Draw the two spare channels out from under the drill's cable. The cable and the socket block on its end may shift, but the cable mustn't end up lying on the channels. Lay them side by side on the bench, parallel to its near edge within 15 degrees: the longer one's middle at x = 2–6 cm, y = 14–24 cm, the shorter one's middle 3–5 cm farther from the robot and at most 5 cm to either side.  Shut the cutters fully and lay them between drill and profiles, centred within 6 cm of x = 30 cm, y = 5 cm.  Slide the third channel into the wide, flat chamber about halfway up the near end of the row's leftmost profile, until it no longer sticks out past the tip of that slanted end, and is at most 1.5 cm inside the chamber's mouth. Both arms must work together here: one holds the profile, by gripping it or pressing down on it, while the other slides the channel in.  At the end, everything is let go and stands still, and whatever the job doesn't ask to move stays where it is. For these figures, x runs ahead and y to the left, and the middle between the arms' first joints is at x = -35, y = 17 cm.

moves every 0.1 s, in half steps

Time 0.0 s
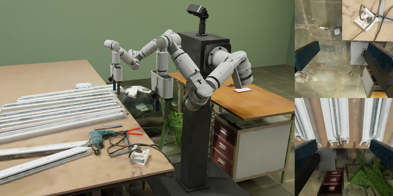C521 R450693784498600499465500593094e481655829 L519652589501600498465502594094e560618566

R516502457502462505500 L463530521497496509491
R535506415505422508500 L424562540491494518491
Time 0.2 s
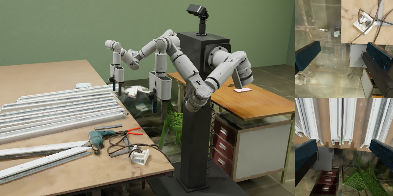C521 R452693778495600500447498585094e481654826 L513656591496600496463502593089e559620567

R541506398505410508500 L412574549490494522486e480540527
R539506397505412510500e478466460 L412572549492494523489e482540527
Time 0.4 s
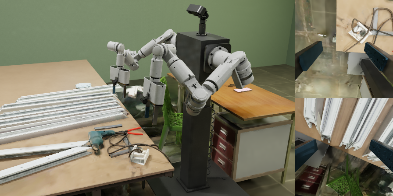C521 R457694767491600499422494562094e479653820 L504664596488599492461503592080e557625570

R539506397505412510500e476462460 L413572547492494523486
R538506401507412509500 L412572549492494523489
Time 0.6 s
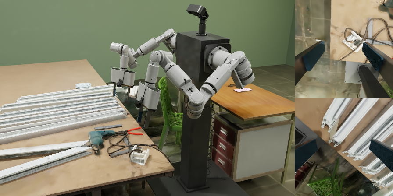C521 R461694756488599498406489532094e477649815 L494672601480597488458502591072e555630574

R540512400507412511500 L413572552492494523486
R540516402505412510500 L413572552490492522489
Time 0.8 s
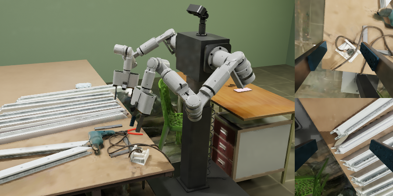C521 R466695745485599495401484498094e477647808 L485679606472595484456502590063e552635579

R537522403515416512500 L413570552490492522486e480572574
R537528405522420516500 L413570552492494523489e485578582
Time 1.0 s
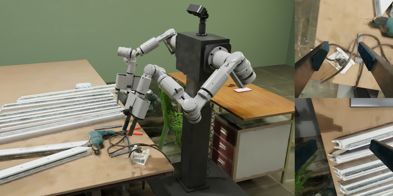C521 R469697735481598496408480467094e477646799 L475687610465591480453502588055e550642587

R537534403525422520500 L423578549493494521488
R537538405528424523500 L431580543494494517491
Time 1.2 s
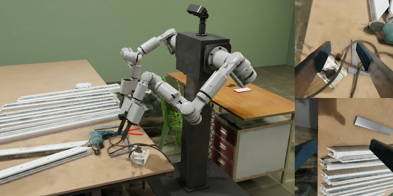C521 R473701725474596499424478439094e479643788 L467695614459588476451501587047e550648593

R536540407528426523500 L449578535497498509495
R535544409528426523500 L463578527e510556561
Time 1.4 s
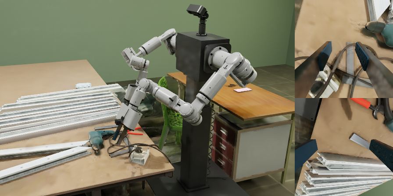C521 R477705715465594500446480418094e484641777 L462704617457587475451501587045e550652598

R535546409528424523500 L471580521e516558563
R537546409528424523500 L477584522
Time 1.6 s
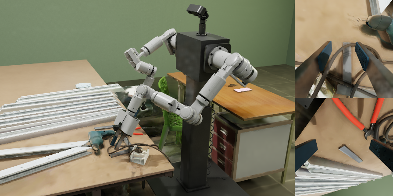C521 R481710705457590498474486405094e489640768 L459713619457587475450501587045e551658604

R535546409528426523495 L488546515
R535546409528426523495 L497510509e508520524
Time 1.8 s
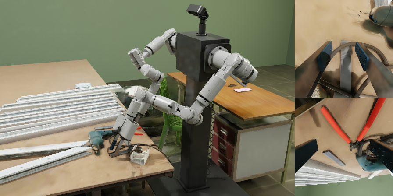C521 R484714695450587494503495400092e496640761 L459717619457587475451501587045e552659606

R521528448517458512500 L498498506e506516519
R508512490503492503500 L502500507
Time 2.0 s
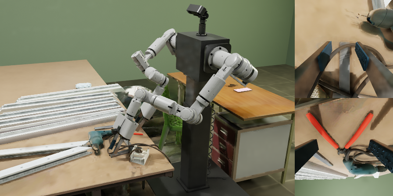C521 R486716690448585492515499401091e500642758 L458716619457586475451501587045e552661608

R498506506 L501498504
R498506506 L500498506
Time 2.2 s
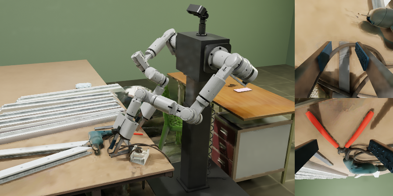C521 R486716690447585492514499401091e500643758 L458716620457587475451501587045e552661608

R498506506
R498506506
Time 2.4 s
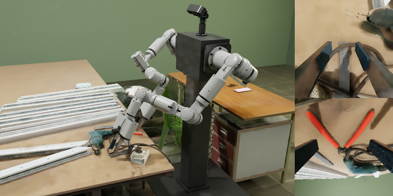C521 R486716690448585492514499401091e500643758 L458716620457587475451501587045e552661608

R499504504
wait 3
R485504499 L497488508
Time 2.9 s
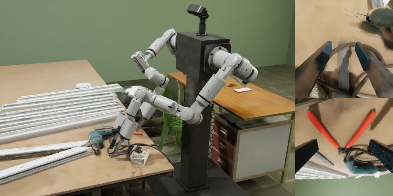C521 R486716691448585492514499401090e500643758 L459716620457587475451501587045e552660609

R473506499 L493476514502498501500
R466506500501502498500 L512484526502498501492
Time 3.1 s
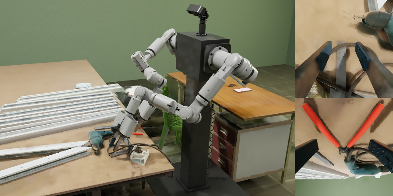C521 R482717691448585492514500401090e499643759 L458713622457586475450500586043e551660610

R466506500 L535496532500500500492
R480518501e506518506 L545518523e531542520
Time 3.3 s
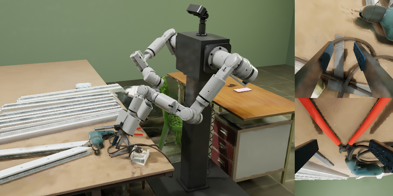C521 R479718691448585493514500401090e499643760 L462713626456587475450499587039e553663611

R496530501e515530505 L543532511e538548518
R504528501 L532540505
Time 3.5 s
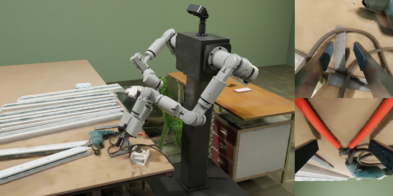C521 R479721691448585493513500401090e500646760 L466717627457587475450500587038e557667612

R500520500 L522542499
R500510500 L511532498
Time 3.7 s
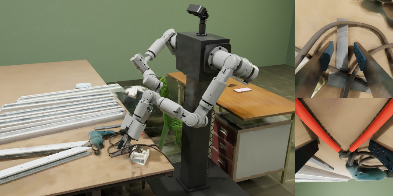C521 R479723691448585493513500401090e500647760 L468721627457587475450500587038e559669612

L503520499
L498508499e507510515
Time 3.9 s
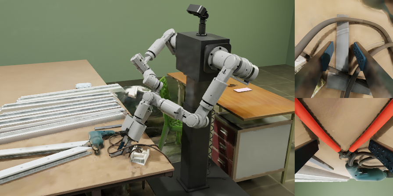C521 R479723691448585493513500401090e501647760 L468723626457587475450500587038e560670613

Re506510502 Le505508515
R500500500500500500460e506510502 L501502503500498500462
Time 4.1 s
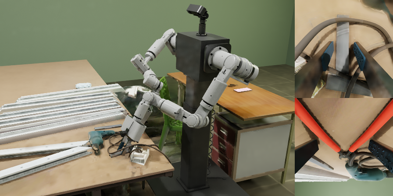C521 R479723691448585493513500401085e501647760 L468723626456587475450500587033e560671614

R502502501500502500460 L500500500500500500462
R500500500500500500460 L500500500500500500473
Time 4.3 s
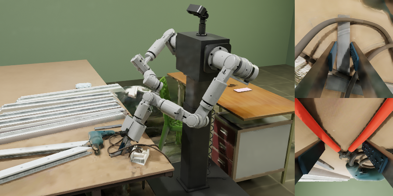C521 R479723691448585493513500401060e501648760 L468723626457587475450500586025e560671614

R500500500500500500460 L500500500500500500476
R500500500500500500460 L499500502500500500476
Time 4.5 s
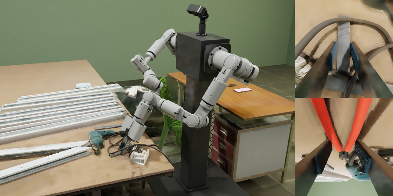C521 R479723691448585493513500401037e501648760 L468723626457587475450500586025e560671614

R500500500500500500460 L500500500500500500476
R500500500500500500468
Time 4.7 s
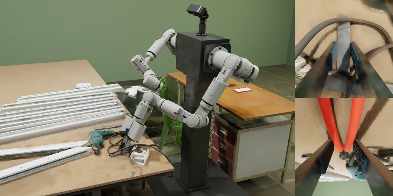C521 R479723691448585493513500401034e501648760 L468723626457587475450500586025e560671614

R500500500500500500468
R500500500500500500468
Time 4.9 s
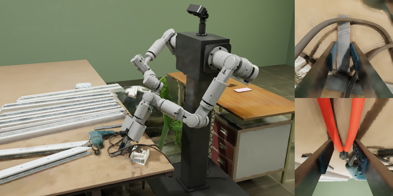C521 R479723691448585493513500401034e501648760 L468723626457587475450500586025e560671614

L491500495
L481500489
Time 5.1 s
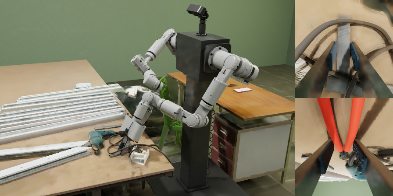C521 R479723691448585493513500401034e501648760 L467723626457586475449500586025e560670614

L477498487
L477498487
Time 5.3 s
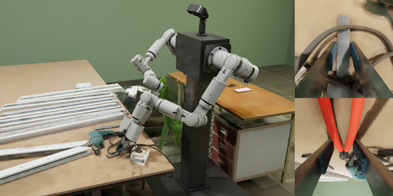C521 R479723691448585493513500401034e501648760 L465723624457587475449500586025e558669614

L486500493
L497500497
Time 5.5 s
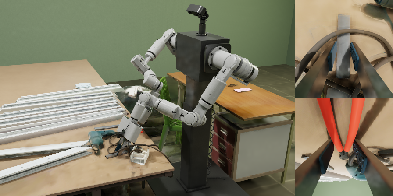C521 R479723691448585493513500401034e501648760 L464723623457587475449500586025e558668614

hold
hold
R496494522 L500486506514494478490
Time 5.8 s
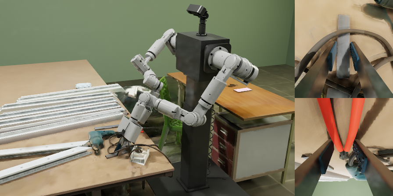C521 R479723692448585493513500401034e500648761 L464722623460588476449500586025e555666614

R493486544 L502472513526488456490
R477474553 L520466528524494462490
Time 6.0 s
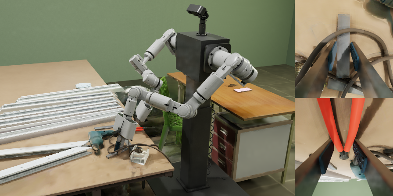C521 R478721696449586493513499401034e497648765 L464719625475595484445500584025e548658616

R463464548501498503490 L538468537518502473490e467450492
R438468537501494504490 L545476533508516490490e502494471
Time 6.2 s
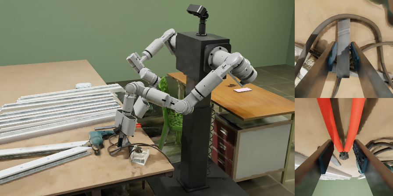C521 R474718701448585492515500401034e492647770 L469716630482598490448499585025e546654615

R418476526499490504490 L544474525501528504490
R403486497499488504490 L541480521496542511490
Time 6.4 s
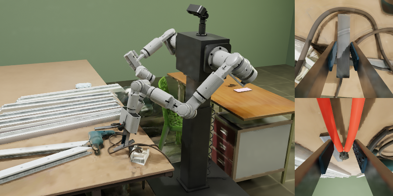C521 R464716703447584490519500402034e487645775 L473714632478597492459498591025e549657611

R398494472499486504490 L531474520495554515490
R399496461499486504490e490488505 L527482527497556514490
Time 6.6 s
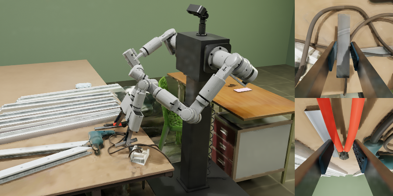C521 R454715699446583486525500403034e485643776 L476711635471596495480499598025e553661606

R399498461498488506490e494488498 L520488533500556513490
R399498461496488505490 L517494542502558511490
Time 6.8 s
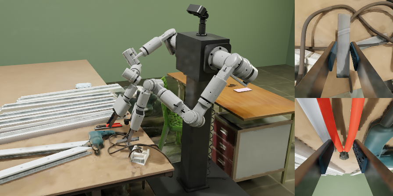C521 R443715695446582483530500405034e485641775 L478710639467594502502498600025e556662602

R399496461497486503490 L513496547505558510490
R424518468499490502490 L513498553505558508490e517512487
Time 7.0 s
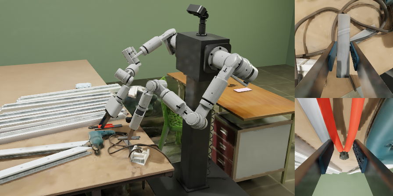C521 R432716692445581480534500406034e485640774 L480710644465593511525497597025e558663599

R453538477499496502490 L512498555505558508490e515512495
R481536487 L512500555505556508490
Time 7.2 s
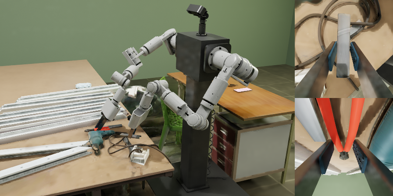C521 R428720690445581480535500406034e487640771 L481710651466592521546496589025e559664598

R495524496 L510500555505556508490
R501512498 L510498555505558508490
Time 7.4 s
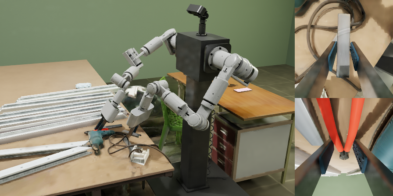C521 R428722689445581479536500407034e488640770 L482709657469590531565497576025e559663597

L511498553505558508490
R501500498500498500514 L511502551505556508490e490496509
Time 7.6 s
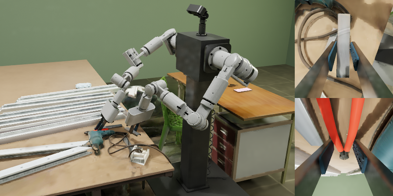C521 R428722689445581479536500407035e488640770 L483709662473588538580498560025e558661596

R500500500500500500511 L510504550505556508490e487496519
R500500500500500500508 L505522562505540504490
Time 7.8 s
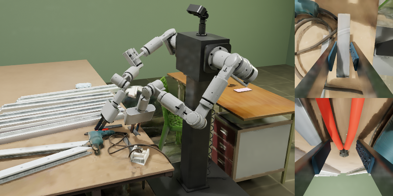C521 R428722689445581479536500407045e488641770 L485711668479587544590500544025e557661598

Re502510505 L501536568504522501490
R508472503e492506516 L502546554502514501490
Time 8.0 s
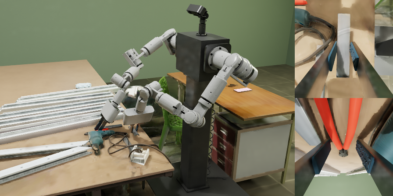C521 R429721689446581479536500407045e488641770 L484715674482586547593500537025e556662602

R518448509 L500550536500508500490
R533454527505502487500 L498540516e509524535
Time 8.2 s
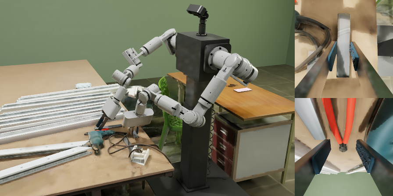C521 R432716690447582480536500407045e486640773 L484720677483587547594500535025e556664605

R545470546510504474500 L500526506e511524527
R554486558510506465500 L502514501
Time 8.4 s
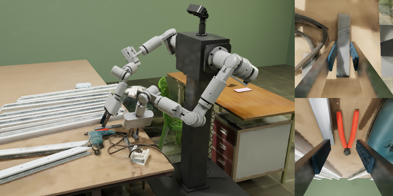C521 R437714696457589484534500406045e483638775 L485722678483587547594499534025e557666608

R559498562512506462500 L500504500
R560502564515506459500 L498500499500500500514
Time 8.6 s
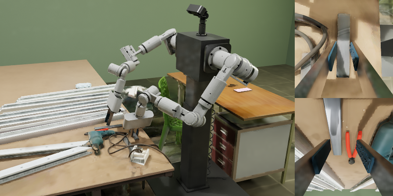C521 R444714703470595490532500405045e481637777 L485723678483587547594499534026e557666608

R560502564515506459500 L500500500500500500511
R534500536506504477500 L500500500500500500507
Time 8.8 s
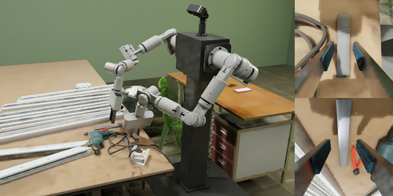C521 R449714709483598495531500405045e480636778 L485723678483587547594499534036e557666608

R507498509 Le504506508
L502472494e499498502
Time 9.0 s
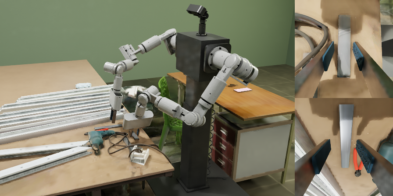C521 R450714710484599495530500405045e480636779 L485722678484587547594499534036e557666608

L506444489
L495446466492502499500
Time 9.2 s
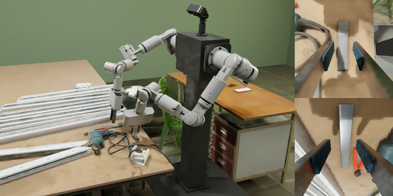C521 R450714709484599495530500405045e480636779 L485716676484587546594500534036e555664607

L486460444482502496500
L476480425476502491500
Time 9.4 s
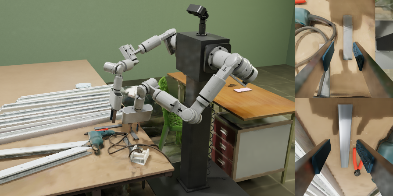C521 R450714709484599494530500405045e480636779 L483713669486591539594500533036e551659606

L469498416472504490500
L467502416471504492500
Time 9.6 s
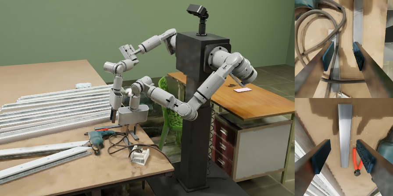C521 R450714709484598494530499405045e480636779 L480713659490595530595500533036e547652606

L467502414471504492500
L482500451483502494500
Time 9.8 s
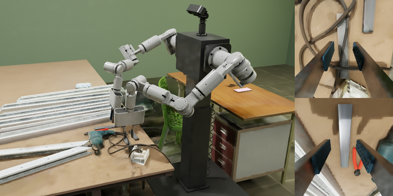C521 R450714709484598494530499405045e480636779 L477713651493598521595500531036e543647607

L495498490
hold
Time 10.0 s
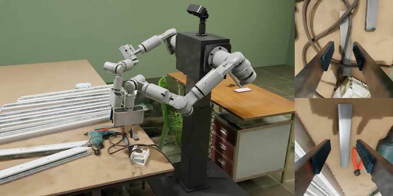C521 R450714709484598494530499405045e480636779 L476713651493598520595500531036e542646607

hold
hold
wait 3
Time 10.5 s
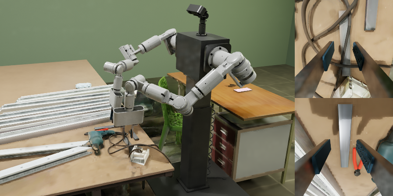C521 R450714709484598494530499405045e480636779 L476713651493598520595500531036e543646607

R489512494 L505512510500510500486
R477524487500502500500 L510524519500518500486
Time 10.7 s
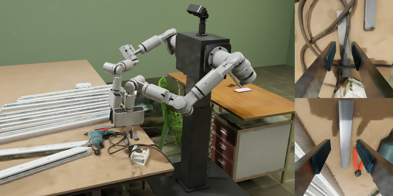C521 R448716709484599495530500405045e481636778 L477715652495598520596500526027e543646608

R486536491 L507532511500510500493
R499546496 L501534503
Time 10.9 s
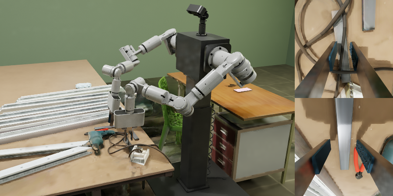C521 R447720708484598494529499404045e482637776 L478718653495598520597500524024e543647609

R503536499 L500528500
R500522500 L500520500
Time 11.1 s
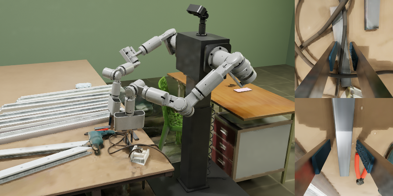C521 R447723708484599494529499404045e483639775 L478721653495598520597500524023e543648609

R501510498 L500510500
hold
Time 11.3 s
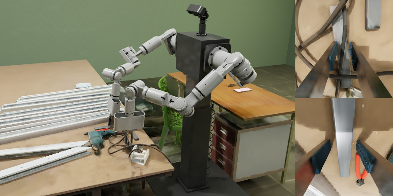C521 R447724708484598494529500404045e483639775 L478721653495598520597500524023e543649609

R500500500500500500460 L500500500500500500477
R500500500500500500460 L499500502500500500477
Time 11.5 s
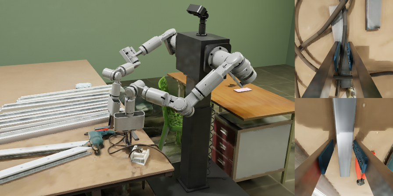C521 R447724708484598495529500404030e483639775 L478721653495598520597500524010e543649609

R501500498500500500466 L502502501500500500487e504508508
R499502502502500501476 L502498501500500500494
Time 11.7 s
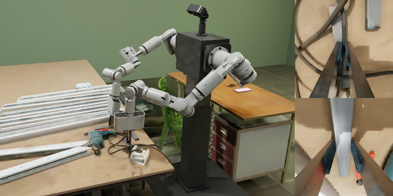C521 R447724708484598495529500404026e483639775 L478721653495598520597500524007e544649610

R499498502500500500476 L502500501500500500494
R500498500500500500476 L500500500500500500494
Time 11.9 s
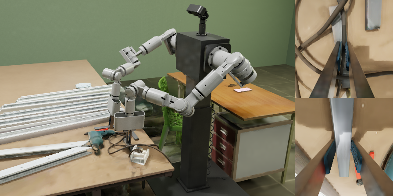C521 R447723708484598494530500404026e483639775 L478721653495598520597500524007e544650610

hold
hold
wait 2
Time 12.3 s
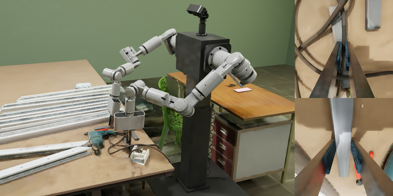C521 R447724708484598494530500404026e483639775 L478721653495598520597500524007e544649610

R519500511503496492490 L494484498
R541500521505492485490 L491468497
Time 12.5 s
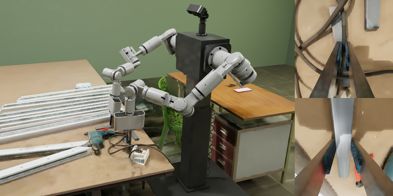C521 R449723709487599496532500405026e483639776 L478720653495598520597500524007e543648610

R547500528506492483490 L471474487
R547500528506492483490 L454490481
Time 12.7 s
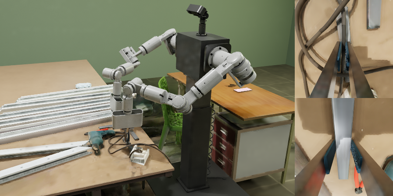C521 R454723712493600497535500406026e482639777 L474718651496598520597499523007e541645611

R549502528506492483490 L449500484
R549502528506490483490 L450508484
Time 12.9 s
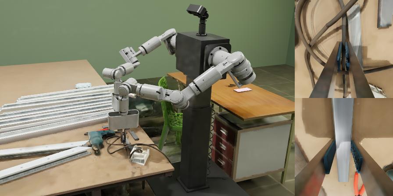C521 R460723714500600499538499407026e482640779 L469719649496598520597499524007e538640615

R544484525503494491490 L467520490
R539468522 L482530498
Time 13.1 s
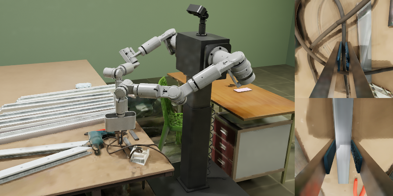C521 R464721717502600500539499408026e481641781 L466721648496598520597499524007e536636618

R542468532 L494520500500500500518
R546474542500498500490 L497504503500500500518
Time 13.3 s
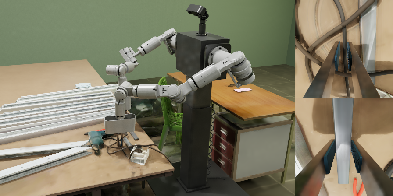C521 R469717720502600500539499408026e480642786 L466723648496598520597499524018e535635619

R552486557500494500490 L500476500500500500512
R556496569499492502490 L502450501
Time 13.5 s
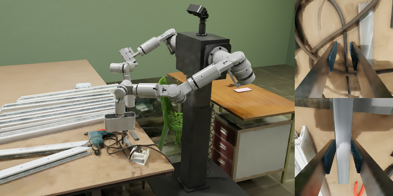C521 R475716727502600500541499409026e478645793 L466719649496598520597500524024e536636618

R558502574499492502490 L527462501500492500507e519528441
R558502574500492500490 L550480503500486500507e537556428
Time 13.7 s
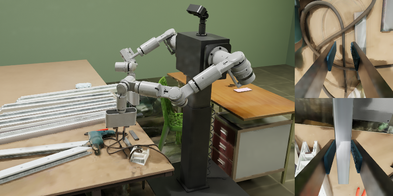C521 R481716734501600499544499410026e478647801 L469715650494598521596500528029e538638612

R556502574500492500490 L566498498501486498511
R556502574499492502490 L564500500500484500509
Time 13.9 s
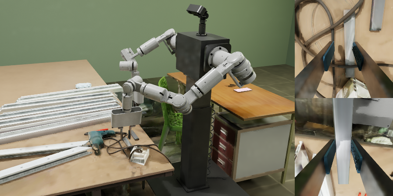C521 R487716742500600499547499412026e478649808 L475714650493598521594499534036e542645607

R544502571 L539504499498490499500
R533502567 L511504498
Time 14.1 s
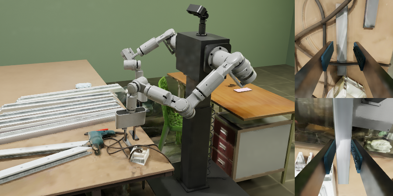C521 R491716749500600499548499412026e478649814 L479715650493598520593499537038e545648605

R523502566 Le503512510
R516504567 Le505512510
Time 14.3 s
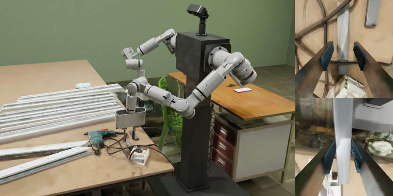C521 R494716756500600499548499412026e478650820 L479715649493598519593499537038e545649605

R501504551
R489502536
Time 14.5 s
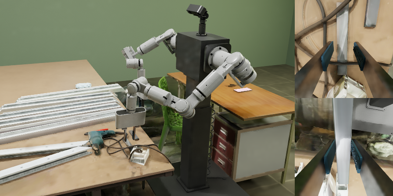C521 R493717761500600499548499412026e478649826 L479715649493598519593499537038e545649606

R491500518e491478518
R498500506e490482503
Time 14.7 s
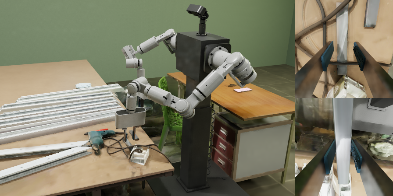C521 R493717763500600499548499412025e478647828 L479715649493598519593499537038e545649606

hold
hold
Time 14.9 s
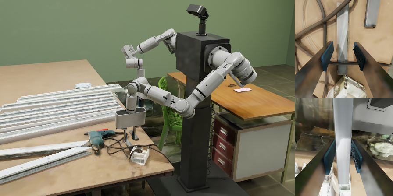C521 R493717763500600499548499412025e477647828 L479715649493598519593499537038e545649606

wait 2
L498512499
L496524501
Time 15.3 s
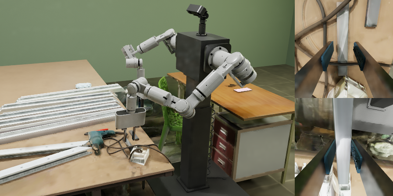C521 R493717763500600499548499412025e477647828 L479717649493598519593499537038e545650606

L497532501
L500534500
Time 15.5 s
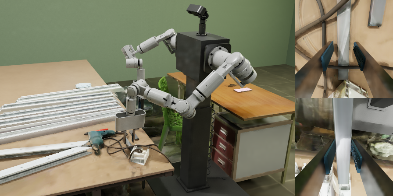C521 R493717763500600499548499412026e477647828 L478720649493598519593499537038e545651607

L503528499
L500520500
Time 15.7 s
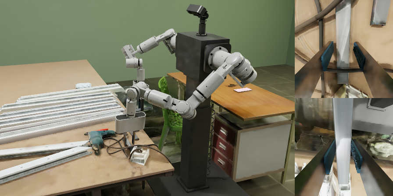C521 R493717763500600499548499412025e477647828 L478723649493598519593499537038e546652607

L500510500
hold
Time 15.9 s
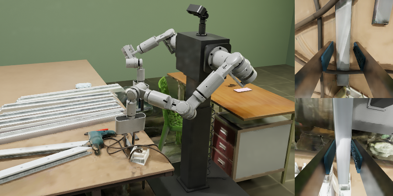C521 R493717763500600499548499412025e477647828 L478723649493598519593499537038e546652607

L500500500500498500461
L500500500500498500461
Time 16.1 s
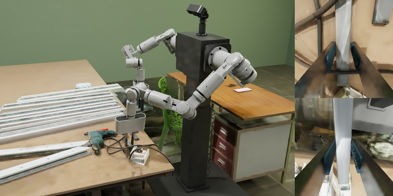C521 R493717763500600499548499412026e477647828 L478724649493598519593499537027e546652607

L500500500500500500472
L500500500500500500475
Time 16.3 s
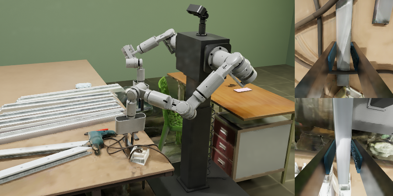C521 R493717763500600499548499412026e477647828 L478724649493598519593499537025e546652607

L500500500500500500475
L500498500500500500475
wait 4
L511496510502512501490
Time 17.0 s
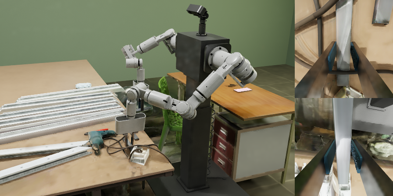C521 R493717763500600499548499412026e477647828 L479723650493598520594500535025e546652607

L522494521504522501490
L534484525516522504490
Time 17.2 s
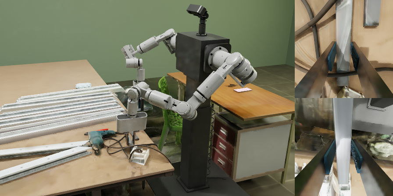C521 R493717763500600499548499412026e477646828 L481722652494597523596500527025e548653605

Re491482497 L541474523527520508490
Re489478496 L535466521543508511490
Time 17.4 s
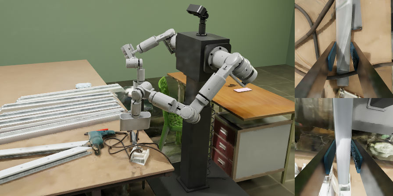C521 R493717763500600499548499412025e476645828 L486719655492593536598500521025e553657600

L530460522554500511490
L512462526550494509490
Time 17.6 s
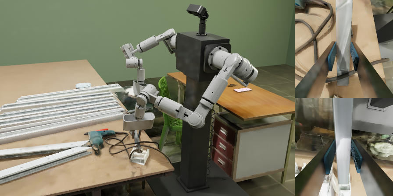C521 R493717763500600499548499412025e476644828 L488714657489584553598500521025e560662595

L495466532546490508490
Re489476496 L485480548528488506490
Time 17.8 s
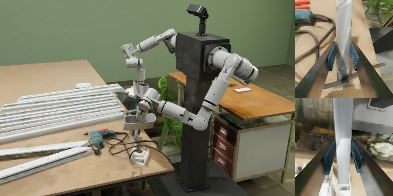C521 R493717763500600499548499412025e476644828 L487711661484575564597499525025e564666595

Re487474495 L481496559510484502490
L506506572484490496490
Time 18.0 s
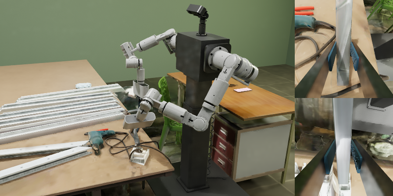C521 R493717763500600499548499412025e475642828 L486711668481575563595499531025e564668598

L534516576465494490490
L539520574458498487490
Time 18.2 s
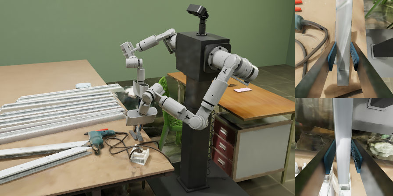C521 R493717763500600499548499412025e475642828 L490714676483584551594498533025e560668605

L536524566456498486490
Re489476494 L520534545453500487490e445474606
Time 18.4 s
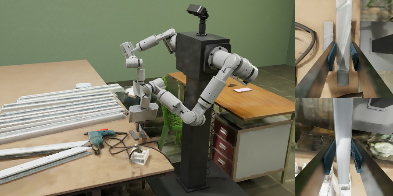C521 R493717763500600499548499412025e474641828 L493717682488592536594499534025e554665615

Re488472493 L505544527450502484490e445460616
L498532516472500490490
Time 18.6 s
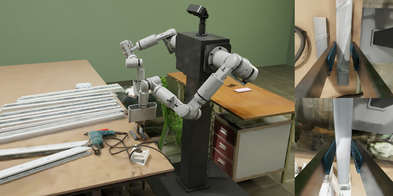C521 R493717763500600499548499412025e474638827 L494721685493597522594499534025e550662625

L497516508494500500490
L500510500
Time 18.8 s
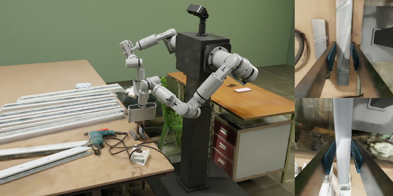C521 R493717763500600499548499412025e473638827 L494723685493598520594500534025e549661627

hold
L500500500500500500514
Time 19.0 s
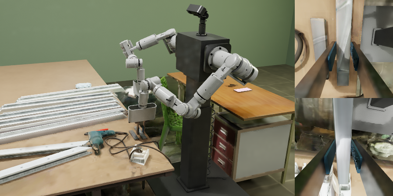C521 R493717763500600499548499412025e473638827 L494723685493598520594500534027e549662627

L500500500500500500509
L500500500500500500506
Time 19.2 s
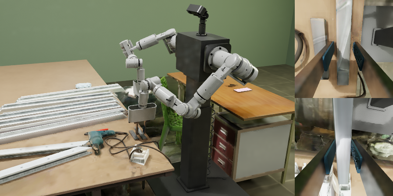C521 R493717763500600499548499412025e473638827 L494723685493598520594500534035e549662627

hold
hold
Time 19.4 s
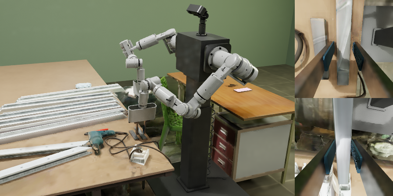C521 R493717763500600499548499412025e473638827 L494723685493598520594500534035e549661627

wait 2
L496468505
L493438512
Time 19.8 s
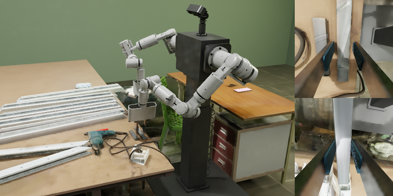C521 R493717763500600499548499412025e473637827 L493720685493598519594500534035e548660627

Re491482495 L476438536520492509489
Re489476494 L461450556540484519489
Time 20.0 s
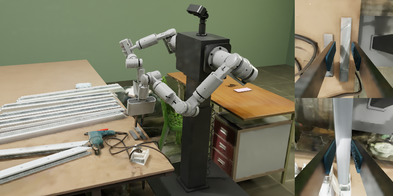C521 R493717763500600499548499412025e473636827 L490712691487595529593501538028e549661627

L456460563547480523483
L452462568549478524487
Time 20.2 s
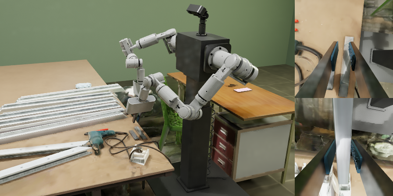C521 R493717763500600499548499412025e472635827 L485708698476586544589501545017e554666626

L451472570547480523487
L450478573547480523492
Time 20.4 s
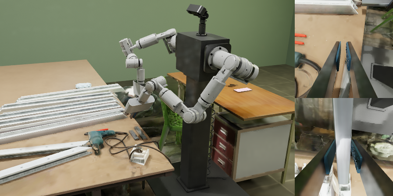C521 R493717763500600499548499412025e472635827 L479705706465575556585500552008e560672627

Re492478493 L447492583537482522500
Re490476492 L443504588525484518500e518514538
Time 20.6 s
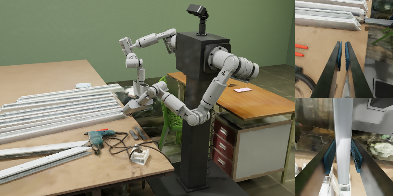C521 R493717763500600499548499412025e471633827 L473704714456564562581500558006e564676631

L442506596524486517500e506502543
L441512593523488519500
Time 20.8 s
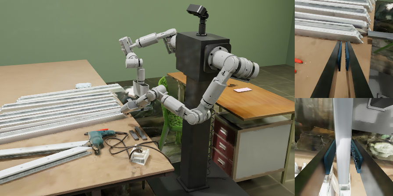C521 R493717763500600499548499412025e471632827 L466705724448556565578500562006e565676636

L444514595523488519500
L443512594525486520500
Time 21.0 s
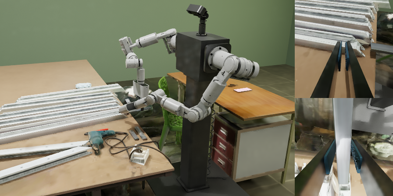C521 R493717763500600499548499412025e471632827 L460707735441546567575499566006e565675643

Re492478493 L462522565516492510500e464470510
Re491476490 L481530529502500507500
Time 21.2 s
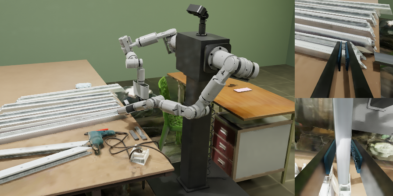C521 R493717763500600499548499412025e471630826 L457710740439541567573499568006e561672644

R499500496502498501490 L492524510
R499502496503496499490 L502520501
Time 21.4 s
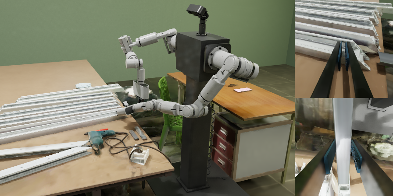C521 R493717762500600500549500413025e470630825 L456712741438540567573500568006e559671644

R496500494 L505516498
R493500495 L506516496
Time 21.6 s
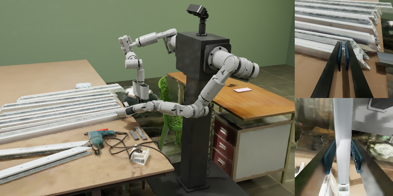C521 R493717762501600500550500413025e470630825 L457713741438540567573500568006e560671644

R494500498 L503510497
Re495482496 L501504498
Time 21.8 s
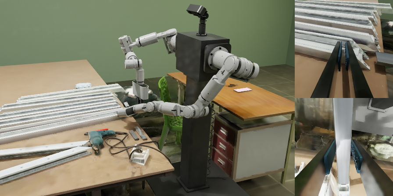C521 R492717762501600500550500413025e470630824 L457713741438539568574500568006e560671644

Re495482496
hold
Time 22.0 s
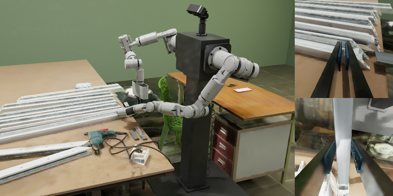C521 R492717761501600500550500413025e470628824 L457713741438539568574500568006e560671644

hold
hold
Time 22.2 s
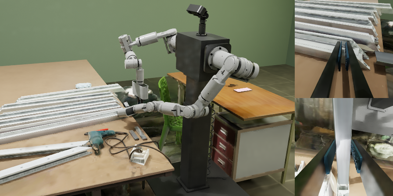C521 R492717761501600500550500413025e470628824 L457713741438539568574500568006e560671644

hold
hold
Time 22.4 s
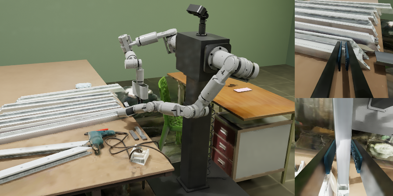C521 R492717761501600500550500413025e470628824 L457713741438539568574500568006e560671644

hold
hold
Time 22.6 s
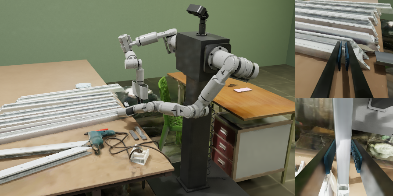C521 R492717761501600500550500413025e469628824 L457713741438539568574500568006e560671644

hold
R499500497
R497500497 L503504499
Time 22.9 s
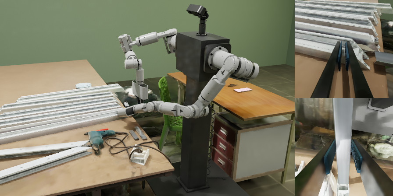C521 R492717761501600500550500413026e469628824 L457713741438539568574500568006e560671644

R496500499 L503504499
R496502499
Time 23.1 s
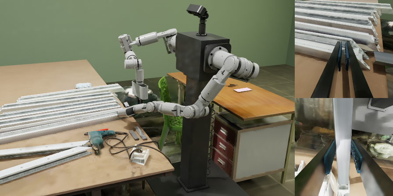C521 R492717761501600500550500413026e469628824 L457713741438539568574500568005e560672644

R495500496
R495500496e495484496 L501504498
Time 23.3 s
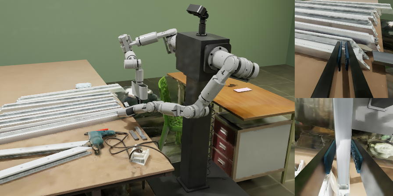C521 R491717761501600500550500413025e469627823 L457713741438539568574500568005e560672644

R497500497e495482496 L501506498
R496500499 L501506498
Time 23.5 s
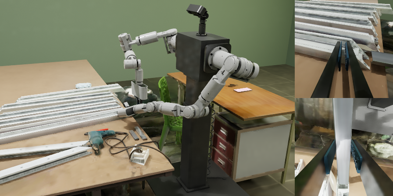C521 R491717760501600500550500413025e469626823 L457713741438539568574500568005e560672644

R496500499
R500500500 L500500500
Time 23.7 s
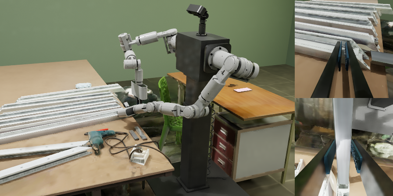C521 R490717760501600500550500413025e469625823 L457713741438539568574500568005e560672644

hold
hold
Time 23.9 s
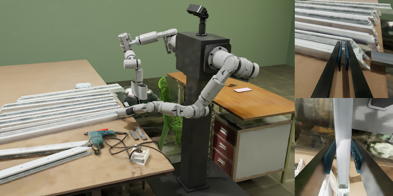C521 R490717760501600500550500413026e469625823 L457713741438539568574500568005e560672644

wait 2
R496500499
R496500499
R497500497
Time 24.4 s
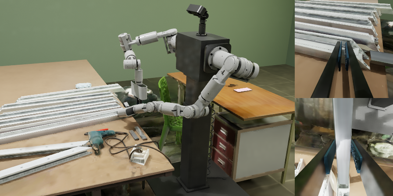C521 R490717760501600500550500413026e469625823 L457713741438539568574500568005e560672644

R497500497
R494500498
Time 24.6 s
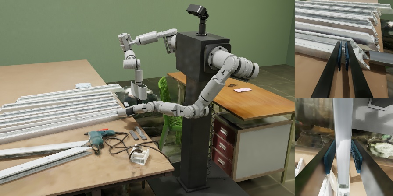C521 R490717760501600501550500413026e469625823 L457713741438539568574500568005e560672644

R494500498
R497500497e496486494
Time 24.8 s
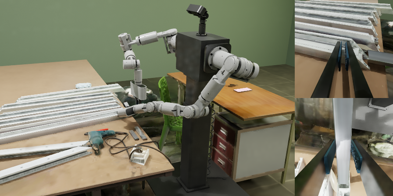C521 R489717760501600500550500413026e469625823 L457713741438539568574500568005e560672644

Re496484494
R496500499
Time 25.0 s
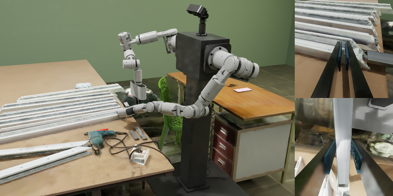C521 R489717760501600500550500413025e468623822 L457713741438539568574500568005e560672644

R496500499
R497500497
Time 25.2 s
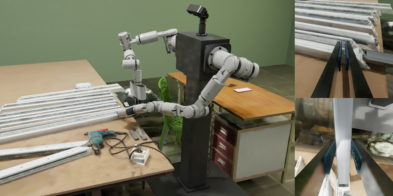C521 R488717759501600500550500413025e468623822 L457713741438539568574500568005e560672644

R495500496
R494500498
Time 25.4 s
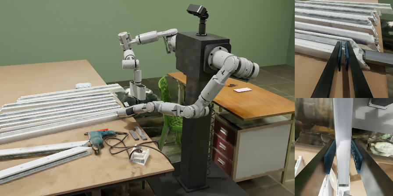C521 R488718759501600501550500413025e468623822 L457713741438539568574500568005e560672644

R496500499
R497500497e498486495
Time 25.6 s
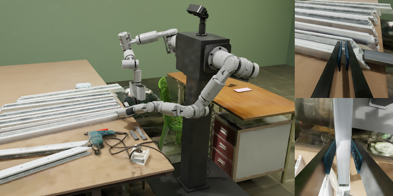C521 R488717759501600500550500413025e468623822 L457713741438539568574500568005e560672644

Re498486495
R496498499
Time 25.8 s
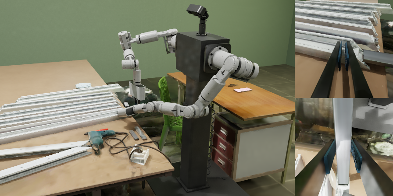C521 R487717759501600500550500413025e468622821 L457713741438539568574500568005e560672644

R496500499
R497500497
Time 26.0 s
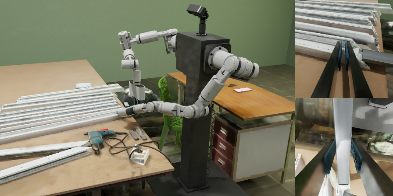C521 R487717759501600500550500413025e468622821 L457713741438539568574500568005e560672644

R495500496
R494500498
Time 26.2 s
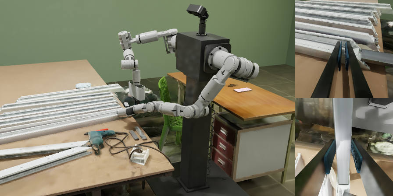C521 R486717758501600501550500413025e468622821 L457713741438539568574500568005e560672644

R496500499
R497500497
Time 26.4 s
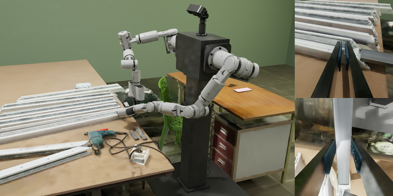C521 R486718758501600501550500413025e468622821 L457713741438539568574500568005e560672644

R497500497
R496500499
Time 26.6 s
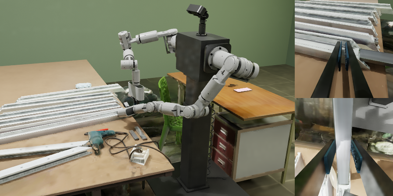C521 R486718758501600501550500413025e468621820 L457713741438539568574500568005e560672644

R496500499e498488495
R497500497e498488495
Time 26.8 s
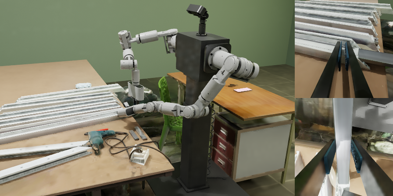C521 R485717757501600500550500413025e468620820 L457713741438539568574500568005e560672644

R496500499
R496500499
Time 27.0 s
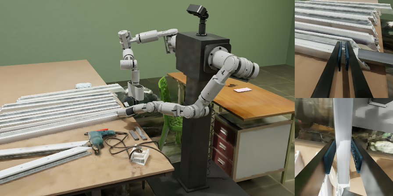C521 R485717757501600500550500413025e468620820 L457713741438539568574500568005e560672644

R495500496
R495500496
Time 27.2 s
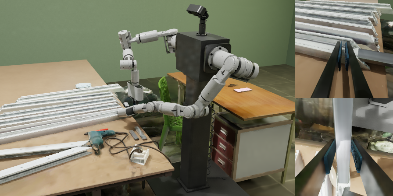C521 R484718757501600501550500413025e468620820 L457713741438539568574500568005e560672644

hold
R498502499
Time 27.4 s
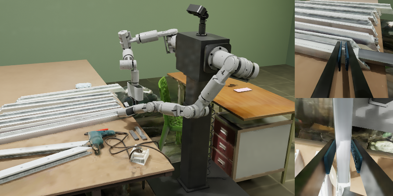C521 R484718757501600501550500413025e468620820 L457713741438539568574500568005e560672644

R497500497
R497500497
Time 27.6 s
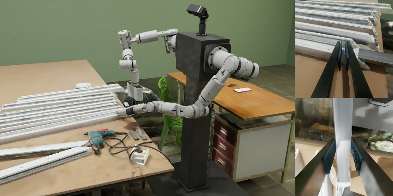C521 R484718757501600501550500413025e468620820 L457713741438539568574500568005e560672644

R496500499
R496500499
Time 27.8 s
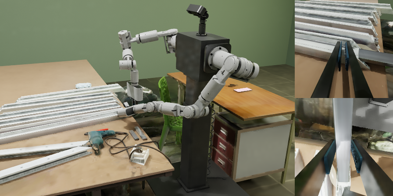C521 R483718757501600501550500413025e468620819 L457713741438539568574500568005e560672644

R495500496
R495502496
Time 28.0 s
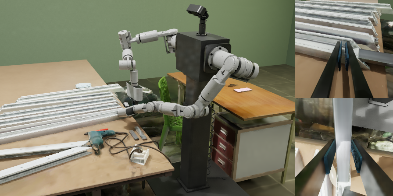C521 R483718757501600501550500413026e468620819 L457713741438539568574500568005e560672644

hold
hold
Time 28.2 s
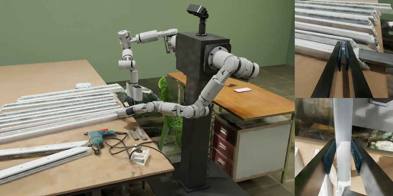C521 R483718756501600501550500413025e468620819 L457713741438539568574500568005e560672644

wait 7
R489500494
R477500487
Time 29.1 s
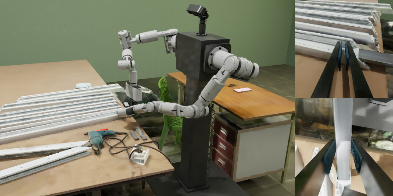C521 R481718756501600501550500413026e467620819 L457713741438539568574500568005e560672644

R468500484
R464500481
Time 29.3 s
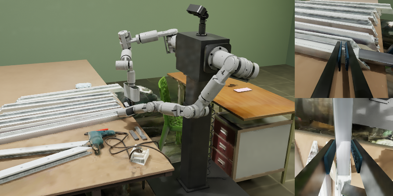C521 R477718754501600501550500413025e467620817 L457713741438539568574500568005e560672644

R463500478
R463502478
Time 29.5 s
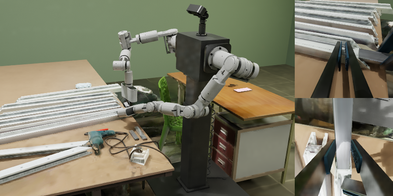C521 R473718751501600501550500413026e467621816 L457713741438539568574500568005e560672644

R470500483
R479500488
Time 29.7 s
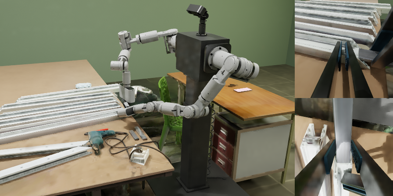C521 R470718750501600501550500413025e467621814 L457713741438539568574500568005e560672644

R489500494500500500514
R498500499500500500511
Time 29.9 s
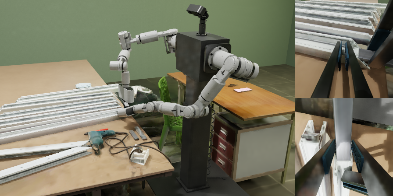C521 R469718749501600501550500413032e467621814 L457713741438539568574500568005e560672644

R500500500500500500507
hold
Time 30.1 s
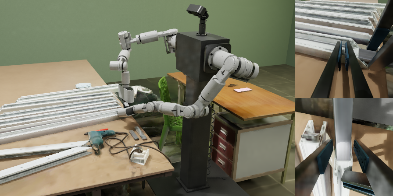C521 R469718749501600501550500413036e467621814 L457713741438539568574500568005e560672644

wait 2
R527500514
R554502528
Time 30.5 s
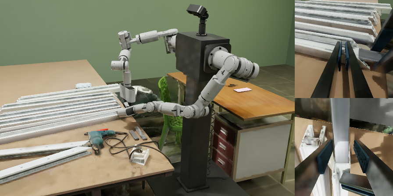C521 R473718750501600500549500413036e467621815 L457713741438539568574500568005e560672644

R560502534
R559502536e504514529
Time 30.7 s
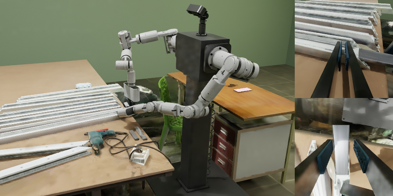C521 R480718754501600500550500413036e468621818 L457713741438539568574500568005e560672644

R562502535e505516527
R562504535
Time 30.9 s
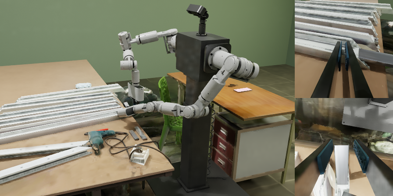C521 R487718758501600500549500413036e468623821 L457713741438539568574500568005e560672644

R537506522
R514510509
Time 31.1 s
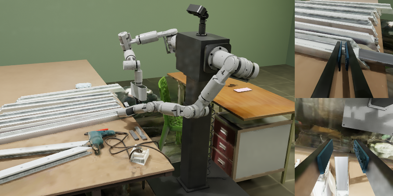C521 R490719760501600500550500413036e468623822 L457713741438539568574500568005e560672644

R505506504500500500473
R502502501500500500473
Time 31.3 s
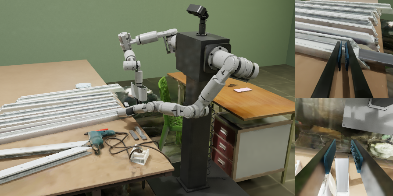C521 R490720760501600500550500413020e468623822 L457713741438539568574500568005e560672644

R500500500500500500483
R500500500500500500495
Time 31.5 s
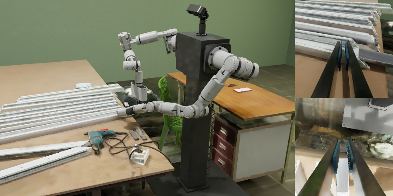C521 R490720760501600500550500413011e468623822 L457713741438539568574500568005e560672644

hold
hold
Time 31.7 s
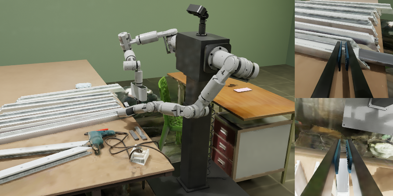C521 R490720760501600500550500413009e468623822 L457713741438539568574500568005e560672644

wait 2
R488500493
R477500487
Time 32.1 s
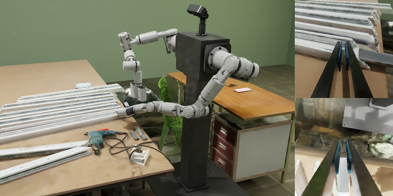C521 R488720760501600501550500413009e468623821 L457713741438539568574500568005e560672644

R463498480
R454498475
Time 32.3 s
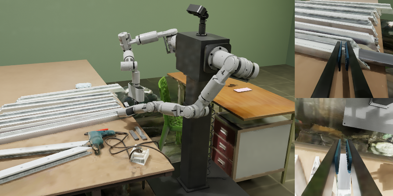C521 R484720758501600501550500413009e468623820 L457713741438539568574500568005e560672644

R451498472
R451498472
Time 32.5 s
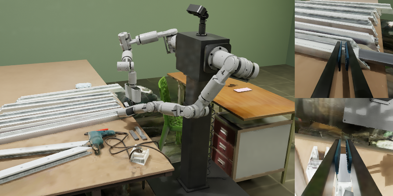C521 R479720755501600501550500413009e468623818 L457713741438539568574500568005e560672644

R451498472
R453496472
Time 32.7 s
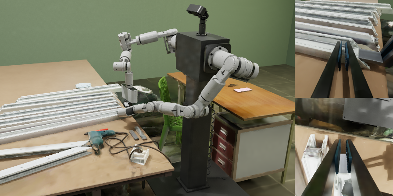C521 R473720752501600501550500413009e468623816 L457713741438539568574500568005e560672644

R465498479
R478500486
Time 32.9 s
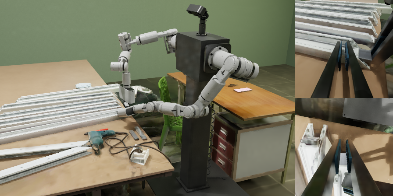C521 R470720750501600501550500413009e468623815 L457713741438539568574500568005e560672644

R490500492
hold
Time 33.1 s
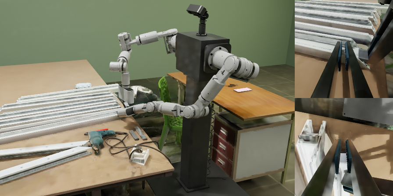C521 R469720749501600501550500413009e468623814 L457713741438539568574500568005e560672644

hold
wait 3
R523492513 L502480494
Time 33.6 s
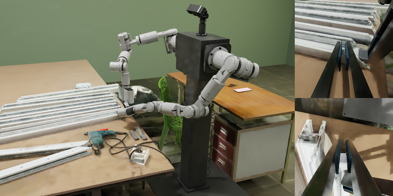C521 R470719749501600500550500413009e468623814 L457713741438540567574500568005e560672643

R544486525 L502456490
R547470530500500500510 L521448459493504495512
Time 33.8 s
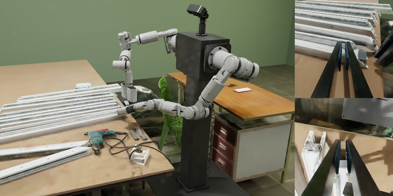C521 R475717752501600500550499413011e468622817 L458709738439541567574500567008e560672639

R542458530500500500510 L540446431489508490512
R539452529500500500517 L550456410482510485531e489492407
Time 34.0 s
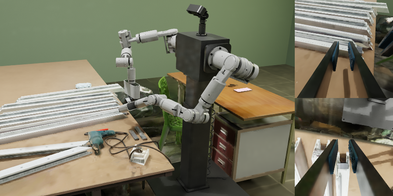C521 R480712755501600500550499413022e467619820 L463703730443548567576500565022e558671629

R539450529500500500512 L554458403478514484526e489484419
R520470516500500500540 L556466399477514481536
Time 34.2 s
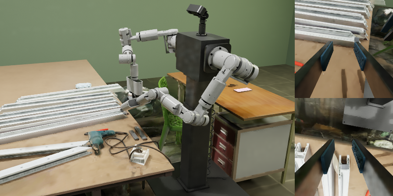C521 R484708758501600500550500413036e467616822 L469699720450557566579500561046e557669620

R503492503500500500540 L553472394475514482523
R500500500500500500540 L552480391471514481521e477458439
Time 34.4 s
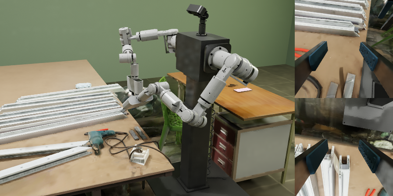C521 R484707758501600500550500413061e467616822 L475696708458566562582500557065e554664611

R500500500500500500540 L551486389468514482511e481462457
R500500500500500500527 L552490391469514480515
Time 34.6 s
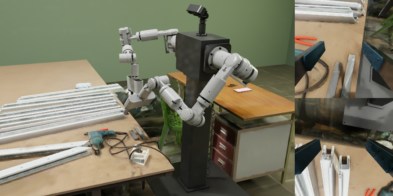C521 R484707758501600500550500413087e467616822 L481695697466576555586500552076e552659606

R500500500500500500514 L549492388466514481511
L549490388466514481515e484462473
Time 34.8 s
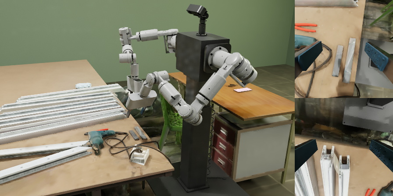C521 R484707758501600500550500413094e467616822 L486695685474585546588501547086e549653601

L550490386468514482510e488474485
L529494438483508489500
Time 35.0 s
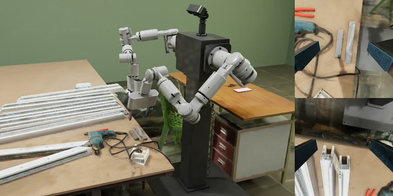C521 R484707758501600500550500413094e467616822 L491694675481590539590500543093e548651600

L507498486495504496500
hold
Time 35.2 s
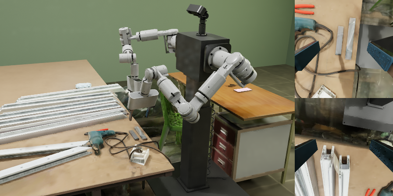C521 R484707758501600500550500413094e467616822 L491693674483591538591499542093e548650600

hold
hold
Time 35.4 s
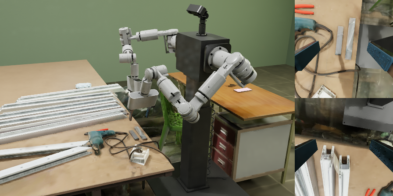C521 R484707758501600500550500413094e467616822 L491693674483591538591499542093e548650600

hold
hold
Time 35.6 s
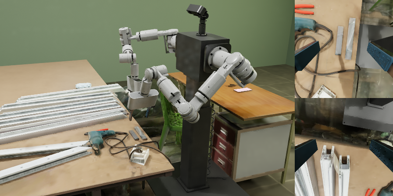C521 R484707758501600500550500413094e467616822 L491693674483591538591499542093e548650600

hold
hold
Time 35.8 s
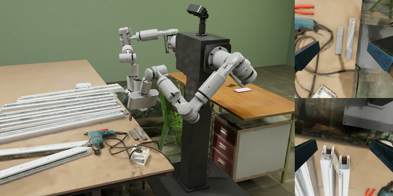C521 R484707758501600500550500413094e467616822 L491693674483591538591499542093e548650600

hold
hold
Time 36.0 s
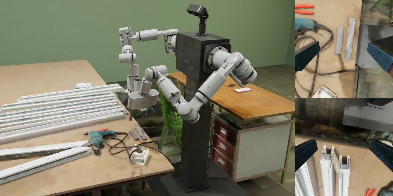C521 R484707758501600500550500413094e467616822 L491693674483591538591499542093e548650600

hold
hold
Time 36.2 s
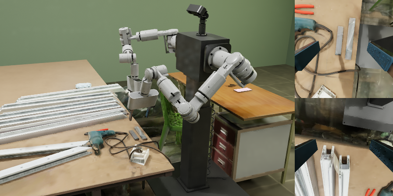C521 R484707758501600500550500413094e467616822 L491693674483591538591499542093e548650600

hold
hold
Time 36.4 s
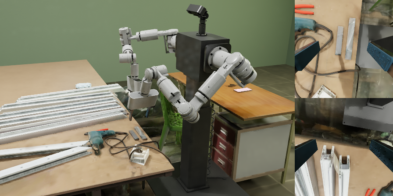C521 R484707758501600500550500413094e467616822 L491693674483591538591499542093e548650600

done
